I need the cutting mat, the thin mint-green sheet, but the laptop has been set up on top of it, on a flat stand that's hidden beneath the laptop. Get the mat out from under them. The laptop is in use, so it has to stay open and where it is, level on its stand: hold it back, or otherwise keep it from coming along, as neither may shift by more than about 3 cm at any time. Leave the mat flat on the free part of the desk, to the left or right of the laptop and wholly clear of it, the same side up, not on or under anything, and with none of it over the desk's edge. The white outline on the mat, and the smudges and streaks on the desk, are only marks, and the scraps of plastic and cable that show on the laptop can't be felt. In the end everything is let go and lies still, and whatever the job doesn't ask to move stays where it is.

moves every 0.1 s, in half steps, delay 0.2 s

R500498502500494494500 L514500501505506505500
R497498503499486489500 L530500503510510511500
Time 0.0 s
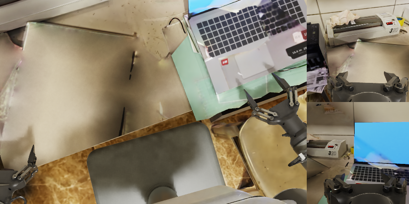C581 R571753304451527583586501551090e612695157 L413750261501557582600499500089e451708121

R495496505500476482500 L556508499515516514500
R494498507500470475500 L568512500520520519500e521450472
R496502507500470473500 L575520498520522519500e511448472
R494500509500470475500 L578526495520524519500
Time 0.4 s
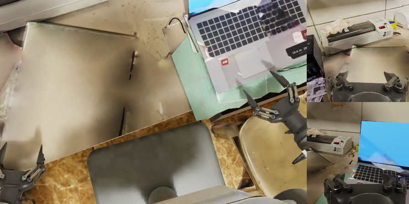C581 R570753304444532577580494560090e617693160 L420749262503548587599510491089e455705118

R497502505500482484500 L547520495512514511500
R496502507500482484500 L545524495510510509495
R491506504499476479500 L558522498517516516495e489482493
R495500505500480484500 L549524494512512511500e477480492
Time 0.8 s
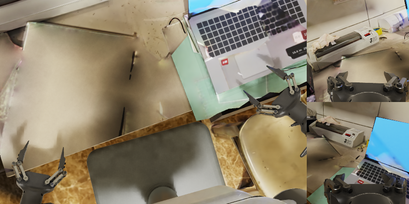C581 R568753305437540567567483572090e627691168 L433752262510538592595524480089e457698115

R495502505500480484500 L551528494512514511493
R493508504499476481500 L561528497517518516494
R492504506500480484500 L548526496512514511495
R492506506500480484500 L546526497512512511493e486508505
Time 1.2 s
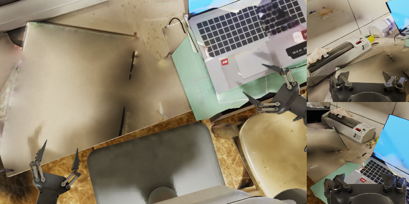C581 R567754306433548557553477582090e633688176 L444756262516528594589538473082e455697114

R491508504499478481500 L558528500517516516493e482514508
R492506506500482484500 L552528497512514511495
R490506506502480484500 L550528498512514511493
R489510503501476480500 L558528498517518516494e484526515
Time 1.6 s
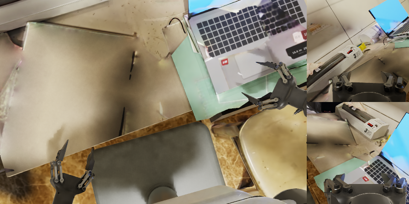C581 R565755307432556547538472588090e639686185 L454761262524521595581549469074e454699115

R490506506500480484500 L548526499514514512495e468518513
R488504507500480484500 L552530498514514512493
R488510505501476480500 L562532499517518516494
R490504508502480484500 L548528499512512511495e465522518
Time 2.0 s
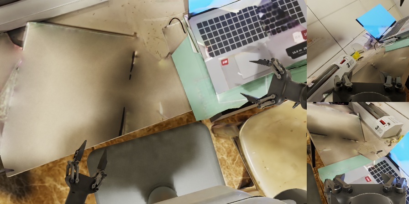C581 R563757307433564538522469592090e644683194 L464765261532514594572561466067e451704118

R490506506500480484500 L545526503513512514492e445522521
R488512505499476481500 L564532499518520519493
R488506507499480485500 L551526500514516512500
R490508508502480484500 L547528503512514511493e460528529
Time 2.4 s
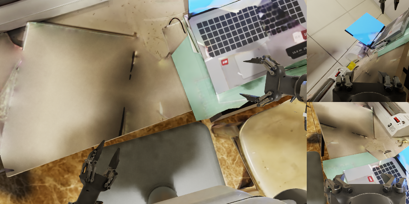C581 R561759307436572528504467594090e647681205 L475770262541507591560573467059e446709122

R490514506501476480500 L559530504518518519494e445534538
R488508505500480484500 L549526500513516514500
R488508505500478484500 L547526501512514511493
R489514503501474480500 L559530504518518519494e462536544
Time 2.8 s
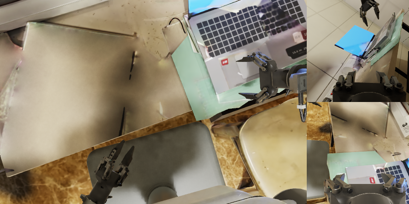C581 R559761308442579519487468594090e649677217 L485775262551502586548582469051e440716128

R491510504500480484500 L544522507514514512495e453526542
R487514501500480484500 L545524503513516514493
R489518501499474479500 L559528504518520519493
R485520501498468475500 L567530513521522522490e482542557
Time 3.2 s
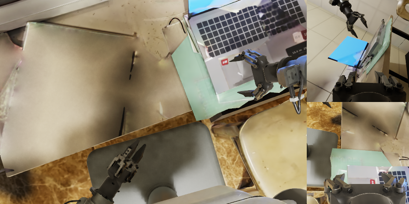C581 R557763308449585511470470591090e650672230 L495780263560499580536590474045e435722135

R487520503500468473500 L565528514523522522493e477542560
R487520501500468473500 L563526512523524522494
R490522500498468475500 L561526513521524522500
R492524500498468475500 L557522518521522522500
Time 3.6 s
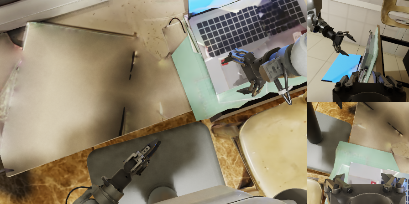C581 R555767309463593502448477582090e647666248 L508785265572498570518597485035e432729145

R494524499498468473500 L555520518523522522500
R495520497499472477500 L561516521515514514500
R496516499500478482500 L558514525505504503500
R500514498499482485500 L555512518
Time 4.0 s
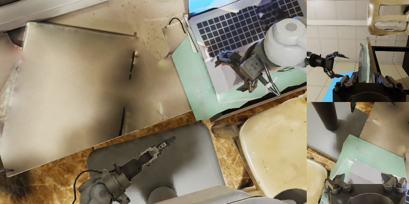C581 R553770309479598496429488570090e639659265 L519789268582500558501600498033e432736156

R500512498499486489500 L542514514500502502500
R500508498498492493500 L527508509
R502506499500494494500 L520504509
R502506499500494494500 L520504509
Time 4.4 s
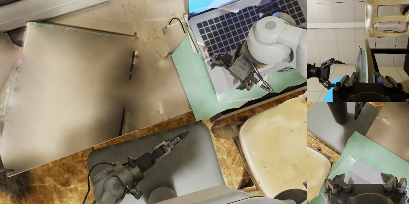C581 R553772309488599494421494561090e634655274 L529791272582500557500600500033e438740160

R503506497500494494500 L522502510
R502506499499494496500 L517504506
R502506499499496496500 L515504506
R502506499 L513504505
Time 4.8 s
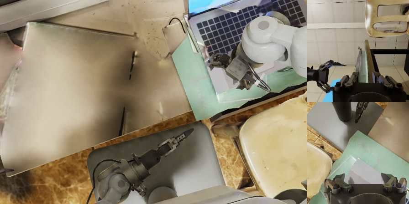C581 R552773309491599493419497558090e631655276 L533791274583500556500600500033e440742162

R502506499499496496500 L513502505e497504512
R504504499 L511502505e495504511
R504504499499496496500 L509502504
R504504499 L506504501
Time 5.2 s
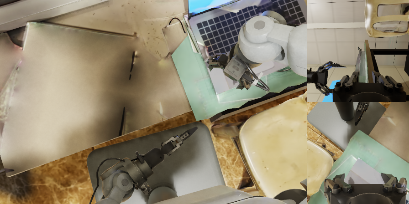C581 R552774309493600493417499556090e630654278 L535792275583500556500600500033e441742163

R502504499 L504502501
R502504499
R502502499
hold
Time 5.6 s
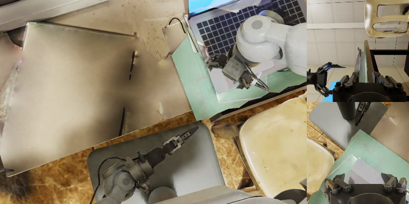C581 R553774309495600492417500555090e629654279 L536792275583500556500600500033e441743165

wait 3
R494506492 L510504509
R486510482 L518506517
R481520477500502500500 L527506525
R481528477 L528508528
R488538481 L530504530
R493540486500502500500 L528504530e503512538
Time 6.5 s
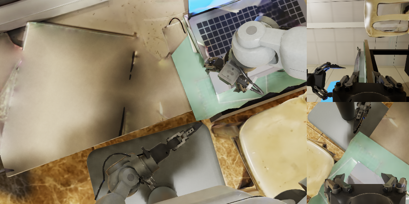C581 R550777307495600493417500556090e627654281 L540793279583500556500600499033e444745168

R498526493 L518502519e492508531
R500522498 L513502514
R500522506 L511506513
R503522505 L514502518
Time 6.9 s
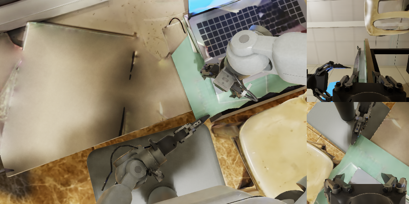C581 R549783304495600493418500557090e625656284 L545793284583500556500600500033e446747174

R503518503 L513500516
R503512505 L508502510e488502522
R502508507 L506500510e484502523
R502506509 L504502507
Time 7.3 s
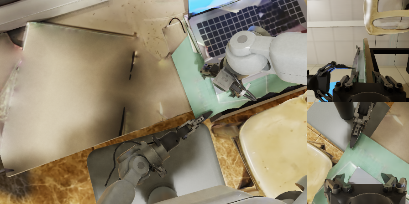C581 R550786305495600493418500557090e624657285 L547793287582500557500600500033e447748177

R502506507 L504502507
R502506507 L506502508
R503506505 L506500508
R501504504 L503500505e488500514
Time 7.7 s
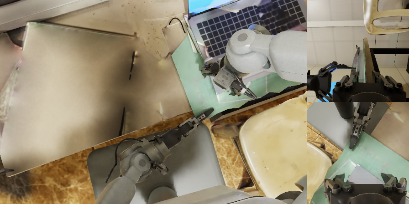C581 R550788307495600493418500557090e624657286 L548794289583500556500600500033e446748180

Le487500511
L499502498
L499504498
L497502497
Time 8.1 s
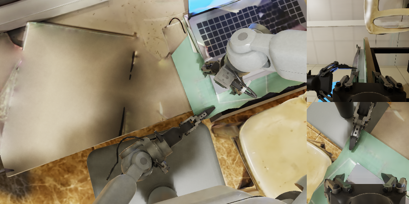C581 R551788307495600493418500557090e623658286 L549793290583500556500600500033e445748182

hold
hold
hold
hold
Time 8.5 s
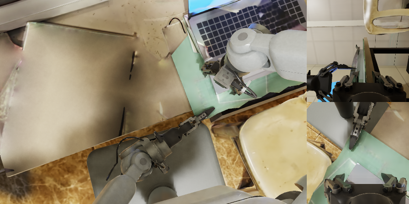C581 R551788307495600493418500557090e623658286 L549794290583501556500600499033e445748182

L500500500500500500467
L500500500500500500467
L500500500500500500478
hold
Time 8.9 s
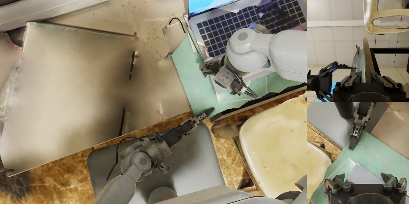C581 R550788307495600493418500557090e623658286 L549793290583500556500600500012e445748182

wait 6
L496500499
L492500498
L485500494
L481498493
L477498492e473494500
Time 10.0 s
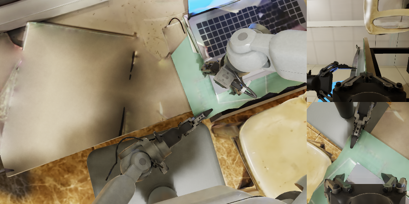C581 R550788307495600493418500557090e623658286 L548793289583501556500600500003e444748182

R505500503 L477496494e471494501
R507500506 L479498493
R507500506 L481496493
R506500508 L479496493
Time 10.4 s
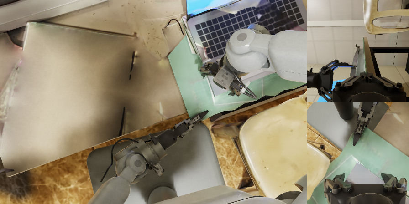C581 R549788307494600492418500557090e623658286 L545793288583501556500600499003e440747181

R506500508 L479498493
R506502508 L479498493
R506502510 L477498492
R506500510 L477498492
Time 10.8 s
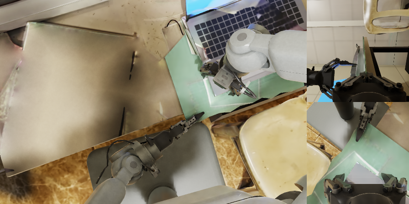C581 R549788307494600492418500557090e623658286 L541793287583501556499600499003e437746180

R506500510 L477498492
R506502510 L479498493
R508502510 L477498492
R508500510 L478498490
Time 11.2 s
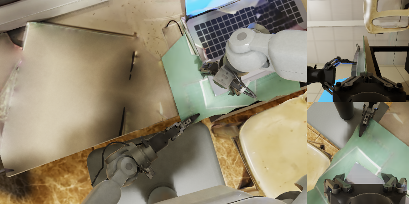C581 R549788307494600492418500557090e623658286 L538793286583501556499600499003e435745179

R508500508 L478498490
R508500508 L480498491
R506502508 L480500491
R506502508 L480500491
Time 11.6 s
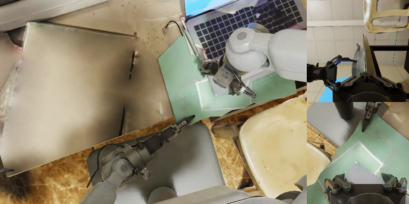C581 R549788307494600492417500556090e623658286 L534793285583501556499600499003e432744177

R507502506 L478500490
R505500505 L478498490
R505500505 L480498489
R505502503 L480498489
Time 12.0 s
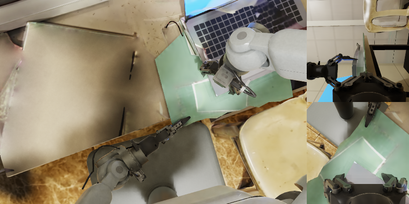C581 R549788308494600493418500557091e623658286 L530793284583501556499600499002e430743176

R505502503 L480500489
R503500503 L480500489
R503500503 L480500489
R503500503 L478500488
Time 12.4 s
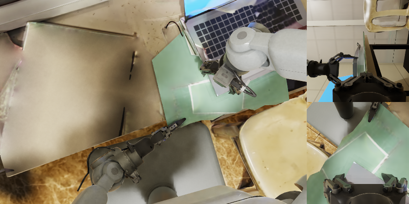C581 R550788308495600493418500557091e623658286 L527793282583501556500600499002e428742175

R503500503 L478500490
L478500490
L478500490
L478500488
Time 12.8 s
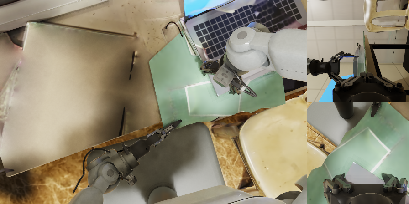C581 R550788308495600493418500557091e623658286 L524793281583501556500600499002e426741174

L478500490
L478500490
L478500490
L478502490
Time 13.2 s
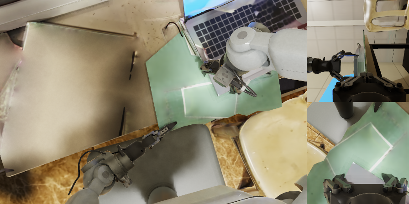C581 R550788308495600493418500557091e623658286 L520793280583501556500600499002e424739173

L478502490
L478502490
L476502488
L478500488
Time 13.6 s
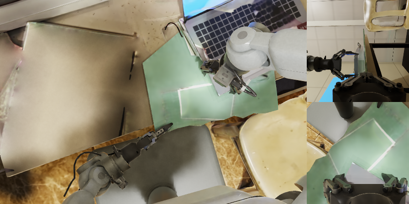C581 R550788308495600493418500557091e623658286 L517793279583501556500600500002e422738172

L478500488
L478502488
L476502488
L478502488
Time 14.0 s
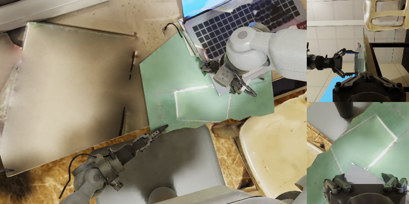C581 R550788308495600493418500557091e623658286 L513793277583501556500600500002e420737171

L482502491
L483502492
L484502490
L484502490
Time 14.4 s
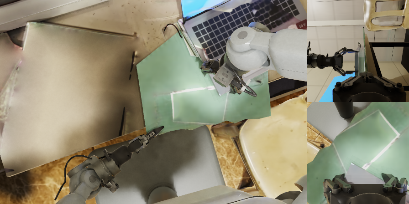C581 R550788308495600493418500557091e623658286 L510793276583500556500600500002e418735170

L484502490
L487502493
L491502494
L495502495
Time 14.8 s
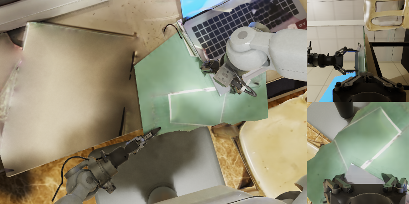C581 R550788308495600493418500557091e623658286 L508793275583500556500600500002e417735170

L495502495
L495502495
L495502495
L495502495
L495502495
L495502495
R494500492500512500500 L495502495
R487500486500526502500 L495502495
R480500483500534502500 L495502495
R476500480498536501500 L495502495
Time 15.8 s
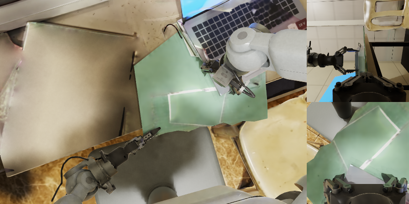C581 R550788308495600494422500562091e623658286 L508793275583500556500600500002e417735170

R475500484498536501500 L495502495
R473500485500536502500 L495502495
R468500496500536502500 L495502495
R463498507500534502500 L495502495
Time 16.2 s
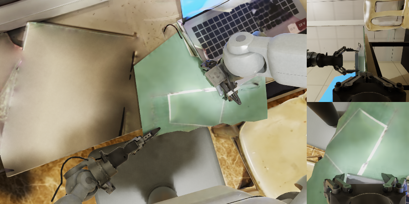C581 R547788306494600495442500581091e623660286 L508793275583500556500600500002e417734170

R459498531500524502500 L497502495
R458498543500514502500 L497502497
R465498543501508502500e461488532 L497502497
R470498536e465482526 L497502497
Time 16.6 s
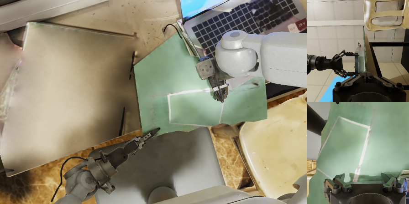C581 R542788309493600496461501592090e621662288 L508793275583500556500600500002e416734170

R479498528 L497500497
R480498524501500502500 L497500497
R483498518 L497502497
R485498517e476482515 L497502495
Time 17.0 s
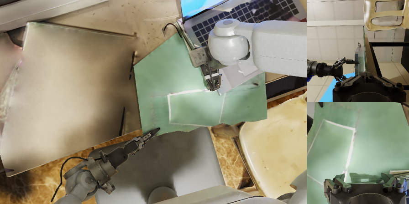C581 R538789316492600497465500594090e615661293 L508793275583500556500600500002e416734170

R486498515e473478516 L497502495
R488496514 L497500497
R487496517 L497500497
R488498514 L497502497
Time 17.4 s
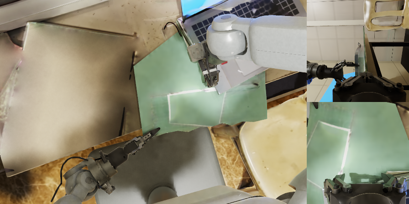C581 R537789319491600497465500594090e612658295 L508793275583500556500600500002e416734170

R490498508e483486510 L497502497
R491498504e485488509 L497502497
R493498502 L497502497
R494498500 L497502497
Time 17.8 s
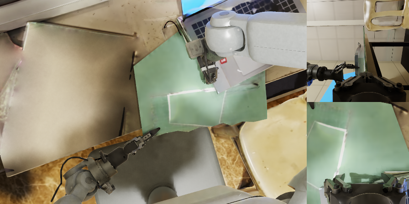C581 R536789321491600497465500594090e610657296 L508793275583500556500600500002e416734170

R494498500 L497502497
R494498500 L497500497
R494498500 L497502497
R495498497 L497502495
R495500495 L497500497
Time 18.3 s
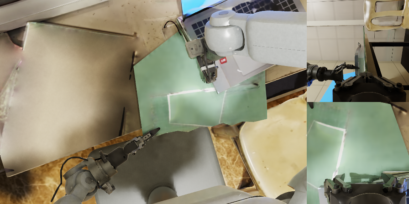C581 R536788321491600497465499594090e610656296 L508793275583501556500600500002e416734170

R497500495 L499500498
R497500495
R497500495
R499500496
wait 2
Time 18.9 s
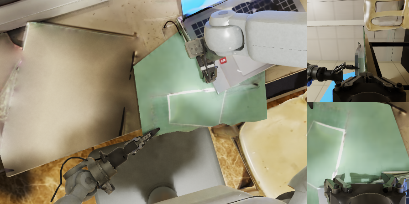C581 R535788321491600497465499594090e610656296 L507793275583501556500600500002e416734170

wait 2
R502500500 L495500497
R504500501 L489500493
R506500501 L483502492
R505500503e488482505 L480502491
R509500506e484476506 L477500492
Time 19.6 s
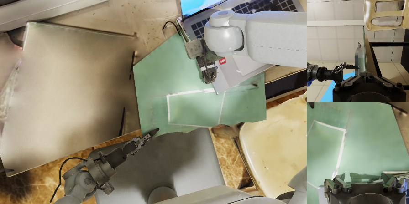C581 R535788321491600497464500593090e609656296 L507793274583501556500600500002e416734169

R514502510 L475502492
R516502510 L478502490
R516502510 L478502488
R516502512e488484505 L476502488
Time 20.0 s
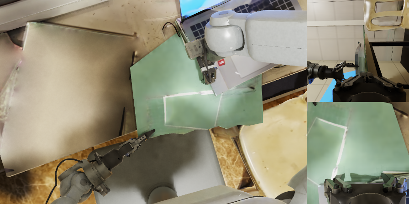C581 R535788320490599496464500593090e608653297 L503793274583500556500600500002e414733169

R517504513e486480505 L476502490
R519504513 L476502488
R519504513 L478504488
R517504513 L478504488
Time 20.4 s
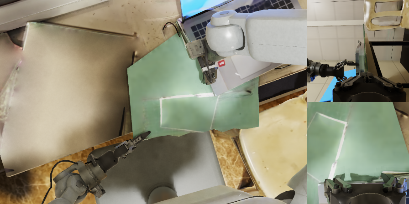C581 R535788320489599496464500593090e607651297 L500792272583500556500600500002e412731168

R516502512e486484505 L480502491
R516502512e484482504 L479500493
R517502513 L477500494
R516502512 L477500494
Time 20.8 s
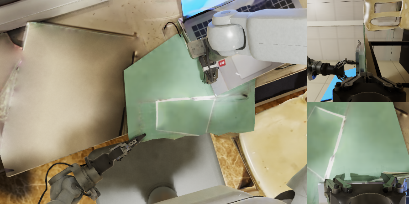C581 R536788320489599496464500593090e606649298 L496793270583501556500600500002e411729167

R514504512 L477500494
R514504510e484486504 L477500494
R512502509e482482506 L477500494
R513502507 L475500494
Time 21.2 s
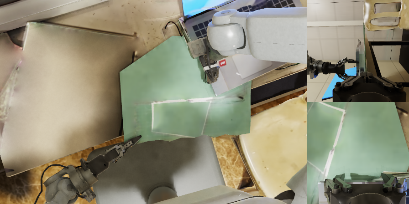C581 R536788321489599496464500593090e604648298 L493793269583501556499600500002e409728167

R511502507 L475500494
R509502506 L477500494
R509502506e484488504 L477500494
R509502506e482486506 L477500494
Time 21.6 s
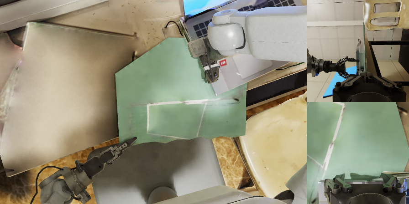C581 R536788321490599497464500593090e602645298 L489793268583501556499600500002e407726166

R509502506 L475500494
R507502504 L477500492
R507502504 L477500492
R507502504 L484500496
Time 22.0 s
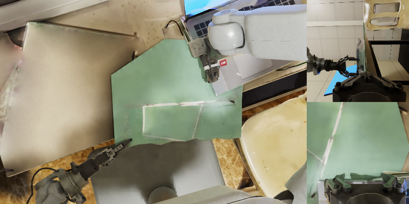C581 R537788321490599497464500593090e601644299 L486793267583501556499600500002e406725166

R505502503e483488504 L484500498
R505502503e480486505 L482500498
R507502504 L481500495
R507502504 L483500496
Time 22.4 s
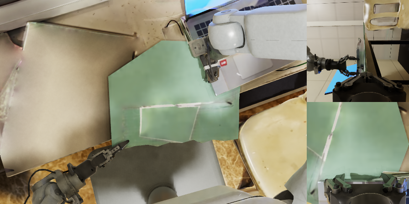C581 R537788321490599497465499594090e600643299 L484793266583501556500600500002e405724166

R505502503 L484500496
R505502503 L484500498
R505502503e487490503 L486500499
R505502503e487490503 L488500499
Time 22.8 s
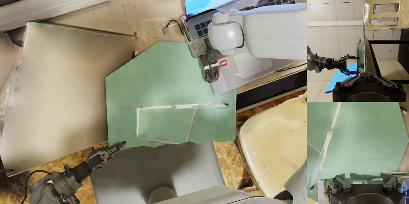C581 R537788321490599497464499593090e598642300 L481793265583501556500600500002e404723166

R506500501 L492500500
R506500501 L494500500
R506500501 L494500500
R504502501 L494500500
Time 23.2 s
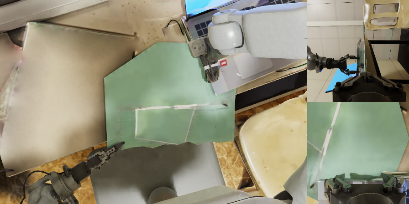C581 R537788321490599497464500593090e597641300 L480793264583501556500600499002e404723166

R504502501 L496500501
R504500501
R504500501
R504502501
R504502501 L499500498
R504500501 L493500496
R504500501 L481500493
R504502501 L470500488
R504502501 L456498485500496498499
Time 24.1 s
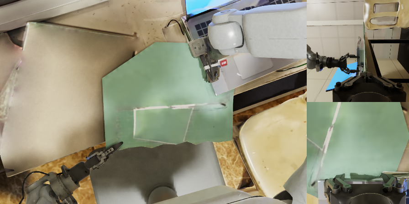C581 R537788321491600497464499593090e597640300 L479793264583501556500600499002e403722165

R504500501 L447498481500490498499
R504500501 L437492478498484501499
R504502501 L434482477497478503499
R504502501 L444480478497480505499
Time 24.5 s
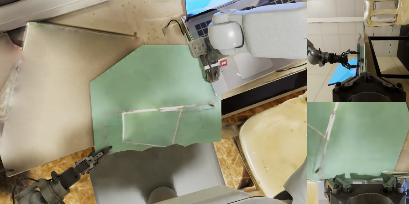C581 R537788321491600497464499593090e597640300 L469793261580500560500600499002e401719163

R504500501 L448478479495482505499
R504500501 L441476481495480505499
R504502501 L445478482495482505499
R504502501 L444486492495482503499
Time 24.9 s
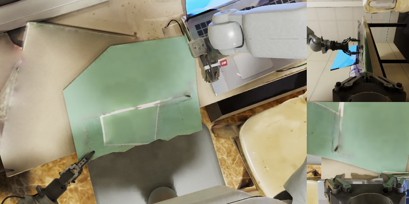C581 R537788321491600497464499593090e597640300 L456789257569504572497600496002e397709156

R504500501 L441492504495482503499
R504500501 L447496505497484503499
R504502501 L464500512498490501499
R504502501 L475502518498494501499
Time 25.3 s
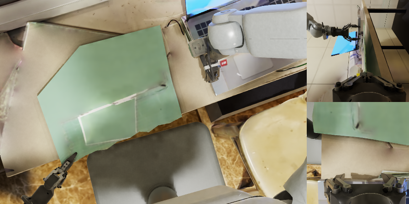C581 R537788321491600497464499593090e597640300 L444785257559508580496600493002e393701153

R504500501 L478502521
R504500501 L481504518500498502499
R504502501 L487504511
R504502501 L489504510
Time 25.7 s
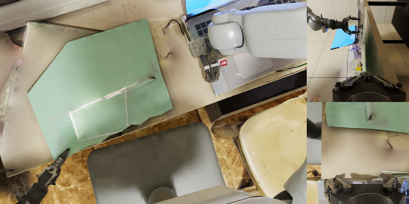C581 R537788321491600497464499593090e597640300 L440785260556508583496600493002e393700153

R504500501 L493504511
R504500501 L491504512
R504502501 L491506510
R504502501 L491506510
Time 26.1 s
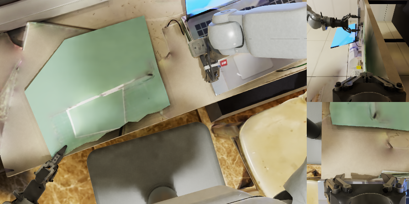C581 R537788321491600497464499593090e597640300 L438785262555508583496600493002e393701154

R504500501 L493504511
R504500501 L494504507
R504502501 L497506503
R504502501 L498506501
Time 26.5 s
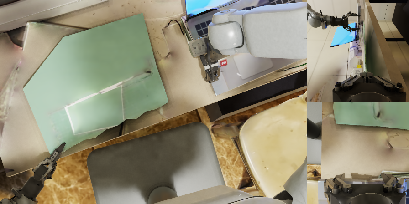C581 R537788321491600497464499593090e597640300 L437785264555508583496600493002e393702155

R504500501 L498506500
R504500501 L498506500
R504502501 L498506500
R504502501 L500504498
R504500501 L500504498
R504500501
R504502501
R504502501
R498498500 L500512498488500507499
R494492499 L500520498475500517499
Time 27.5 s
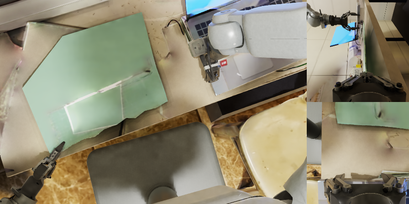C581 R537788321491600497464499593090e597640300 L436785265555508583496600493002e392701155

R490482498 L502514500472500520505
R484472496 L504508499473500518500
R483458496e489464493 L507504498473502518509
R479450493e490458489 L508500500473504518506
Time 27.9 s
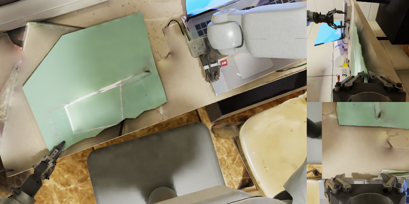C581 R537787322492600497465500594090e597639299 L435790265552528581485596476013e388693156

R488448497 L507492496481502512500
R492450498 L503488488488502507500
R496448499 L494482476
R498448500 L484476471
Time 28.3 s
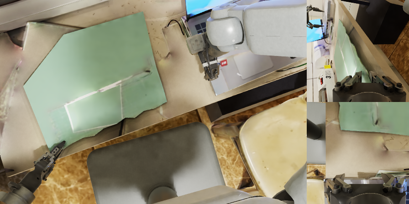C581 R536778321492600497465500594090e596632297 L435791263548548573474588459021e382681161

R498450500e501460480 L478464457502500499511
R498450500e497458479 L472452448502500499511
R500454500 L477448445500504498522
R498462500 L483450452499504498516
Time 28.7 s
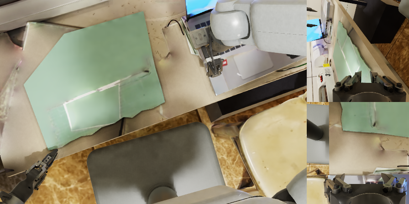C581 R537769321492600497466500594090e598626293 L429786256546550573473587458026e377668170

R497470497 L488454464500502498510
R495478497 L496466474
R495484497e491482494 L498470483501500496516e502472542
R495488495e489482495 L498468491503500497516e502472540
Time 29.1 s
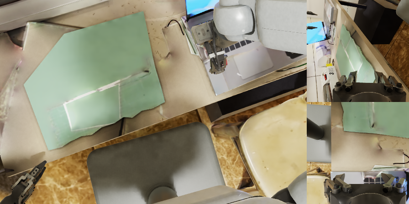C581 R537762322492600498465499594090e599621290 L424778247547550572472586458044e374652188

R497490495 L500470490500502498511
R495490497 L502474492
R493492494 L501476496
R493494494 L502478499
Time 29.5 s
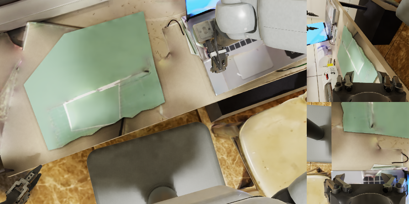C581 R538760322492600498465499594090e598618289 L422774244548551572472586458059e374647195

R493494494 L502480500
R495494495e488488499 L503482503
R495494495e486488499 L502482500
R497494497 L502480500
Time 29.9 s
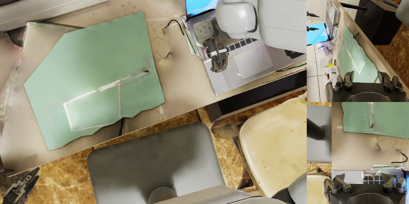C581 R538759322491600498465499594090e598618288 L422772243548551572472586457059e375645197

R493496494 L503484503
R493498494 L505488505
R493498494 L507490506
R493498494 L507490506
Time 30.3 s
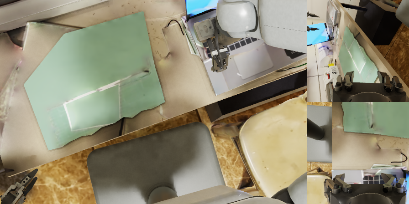C581 R538758322492600498465499594090e597616288 L421770242548551572472586457059e375643199

R495498495 L503494505
R497498497 L501496502
hold
hold
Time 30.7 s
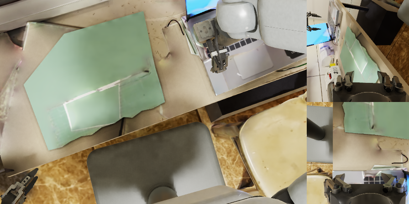C581 R537758322491600497465499594090e597616288 L422769242548550572473587458059e375643199

hold
hold
hold
hold
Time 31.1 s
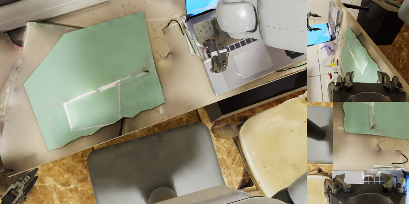C581 R537758322491600497465499594090e597616288 L422769242548549572473587459059e375643199

hold
hold
hold
hold
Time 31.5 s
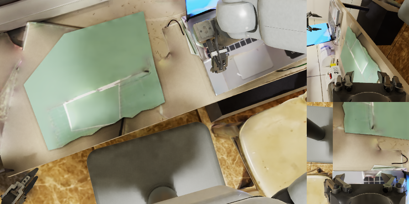C581 R537758322491600497465499594090e597616288 L422769242548549572473587459059e375643199

hold
hold
hold
hold
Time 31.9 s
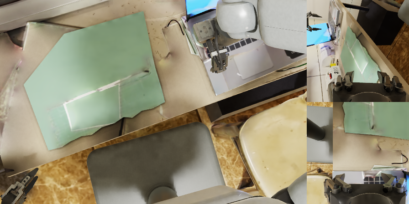C581 R537758322491600497465499594090e597616288 L422769242548549572473587459059e375643199

done
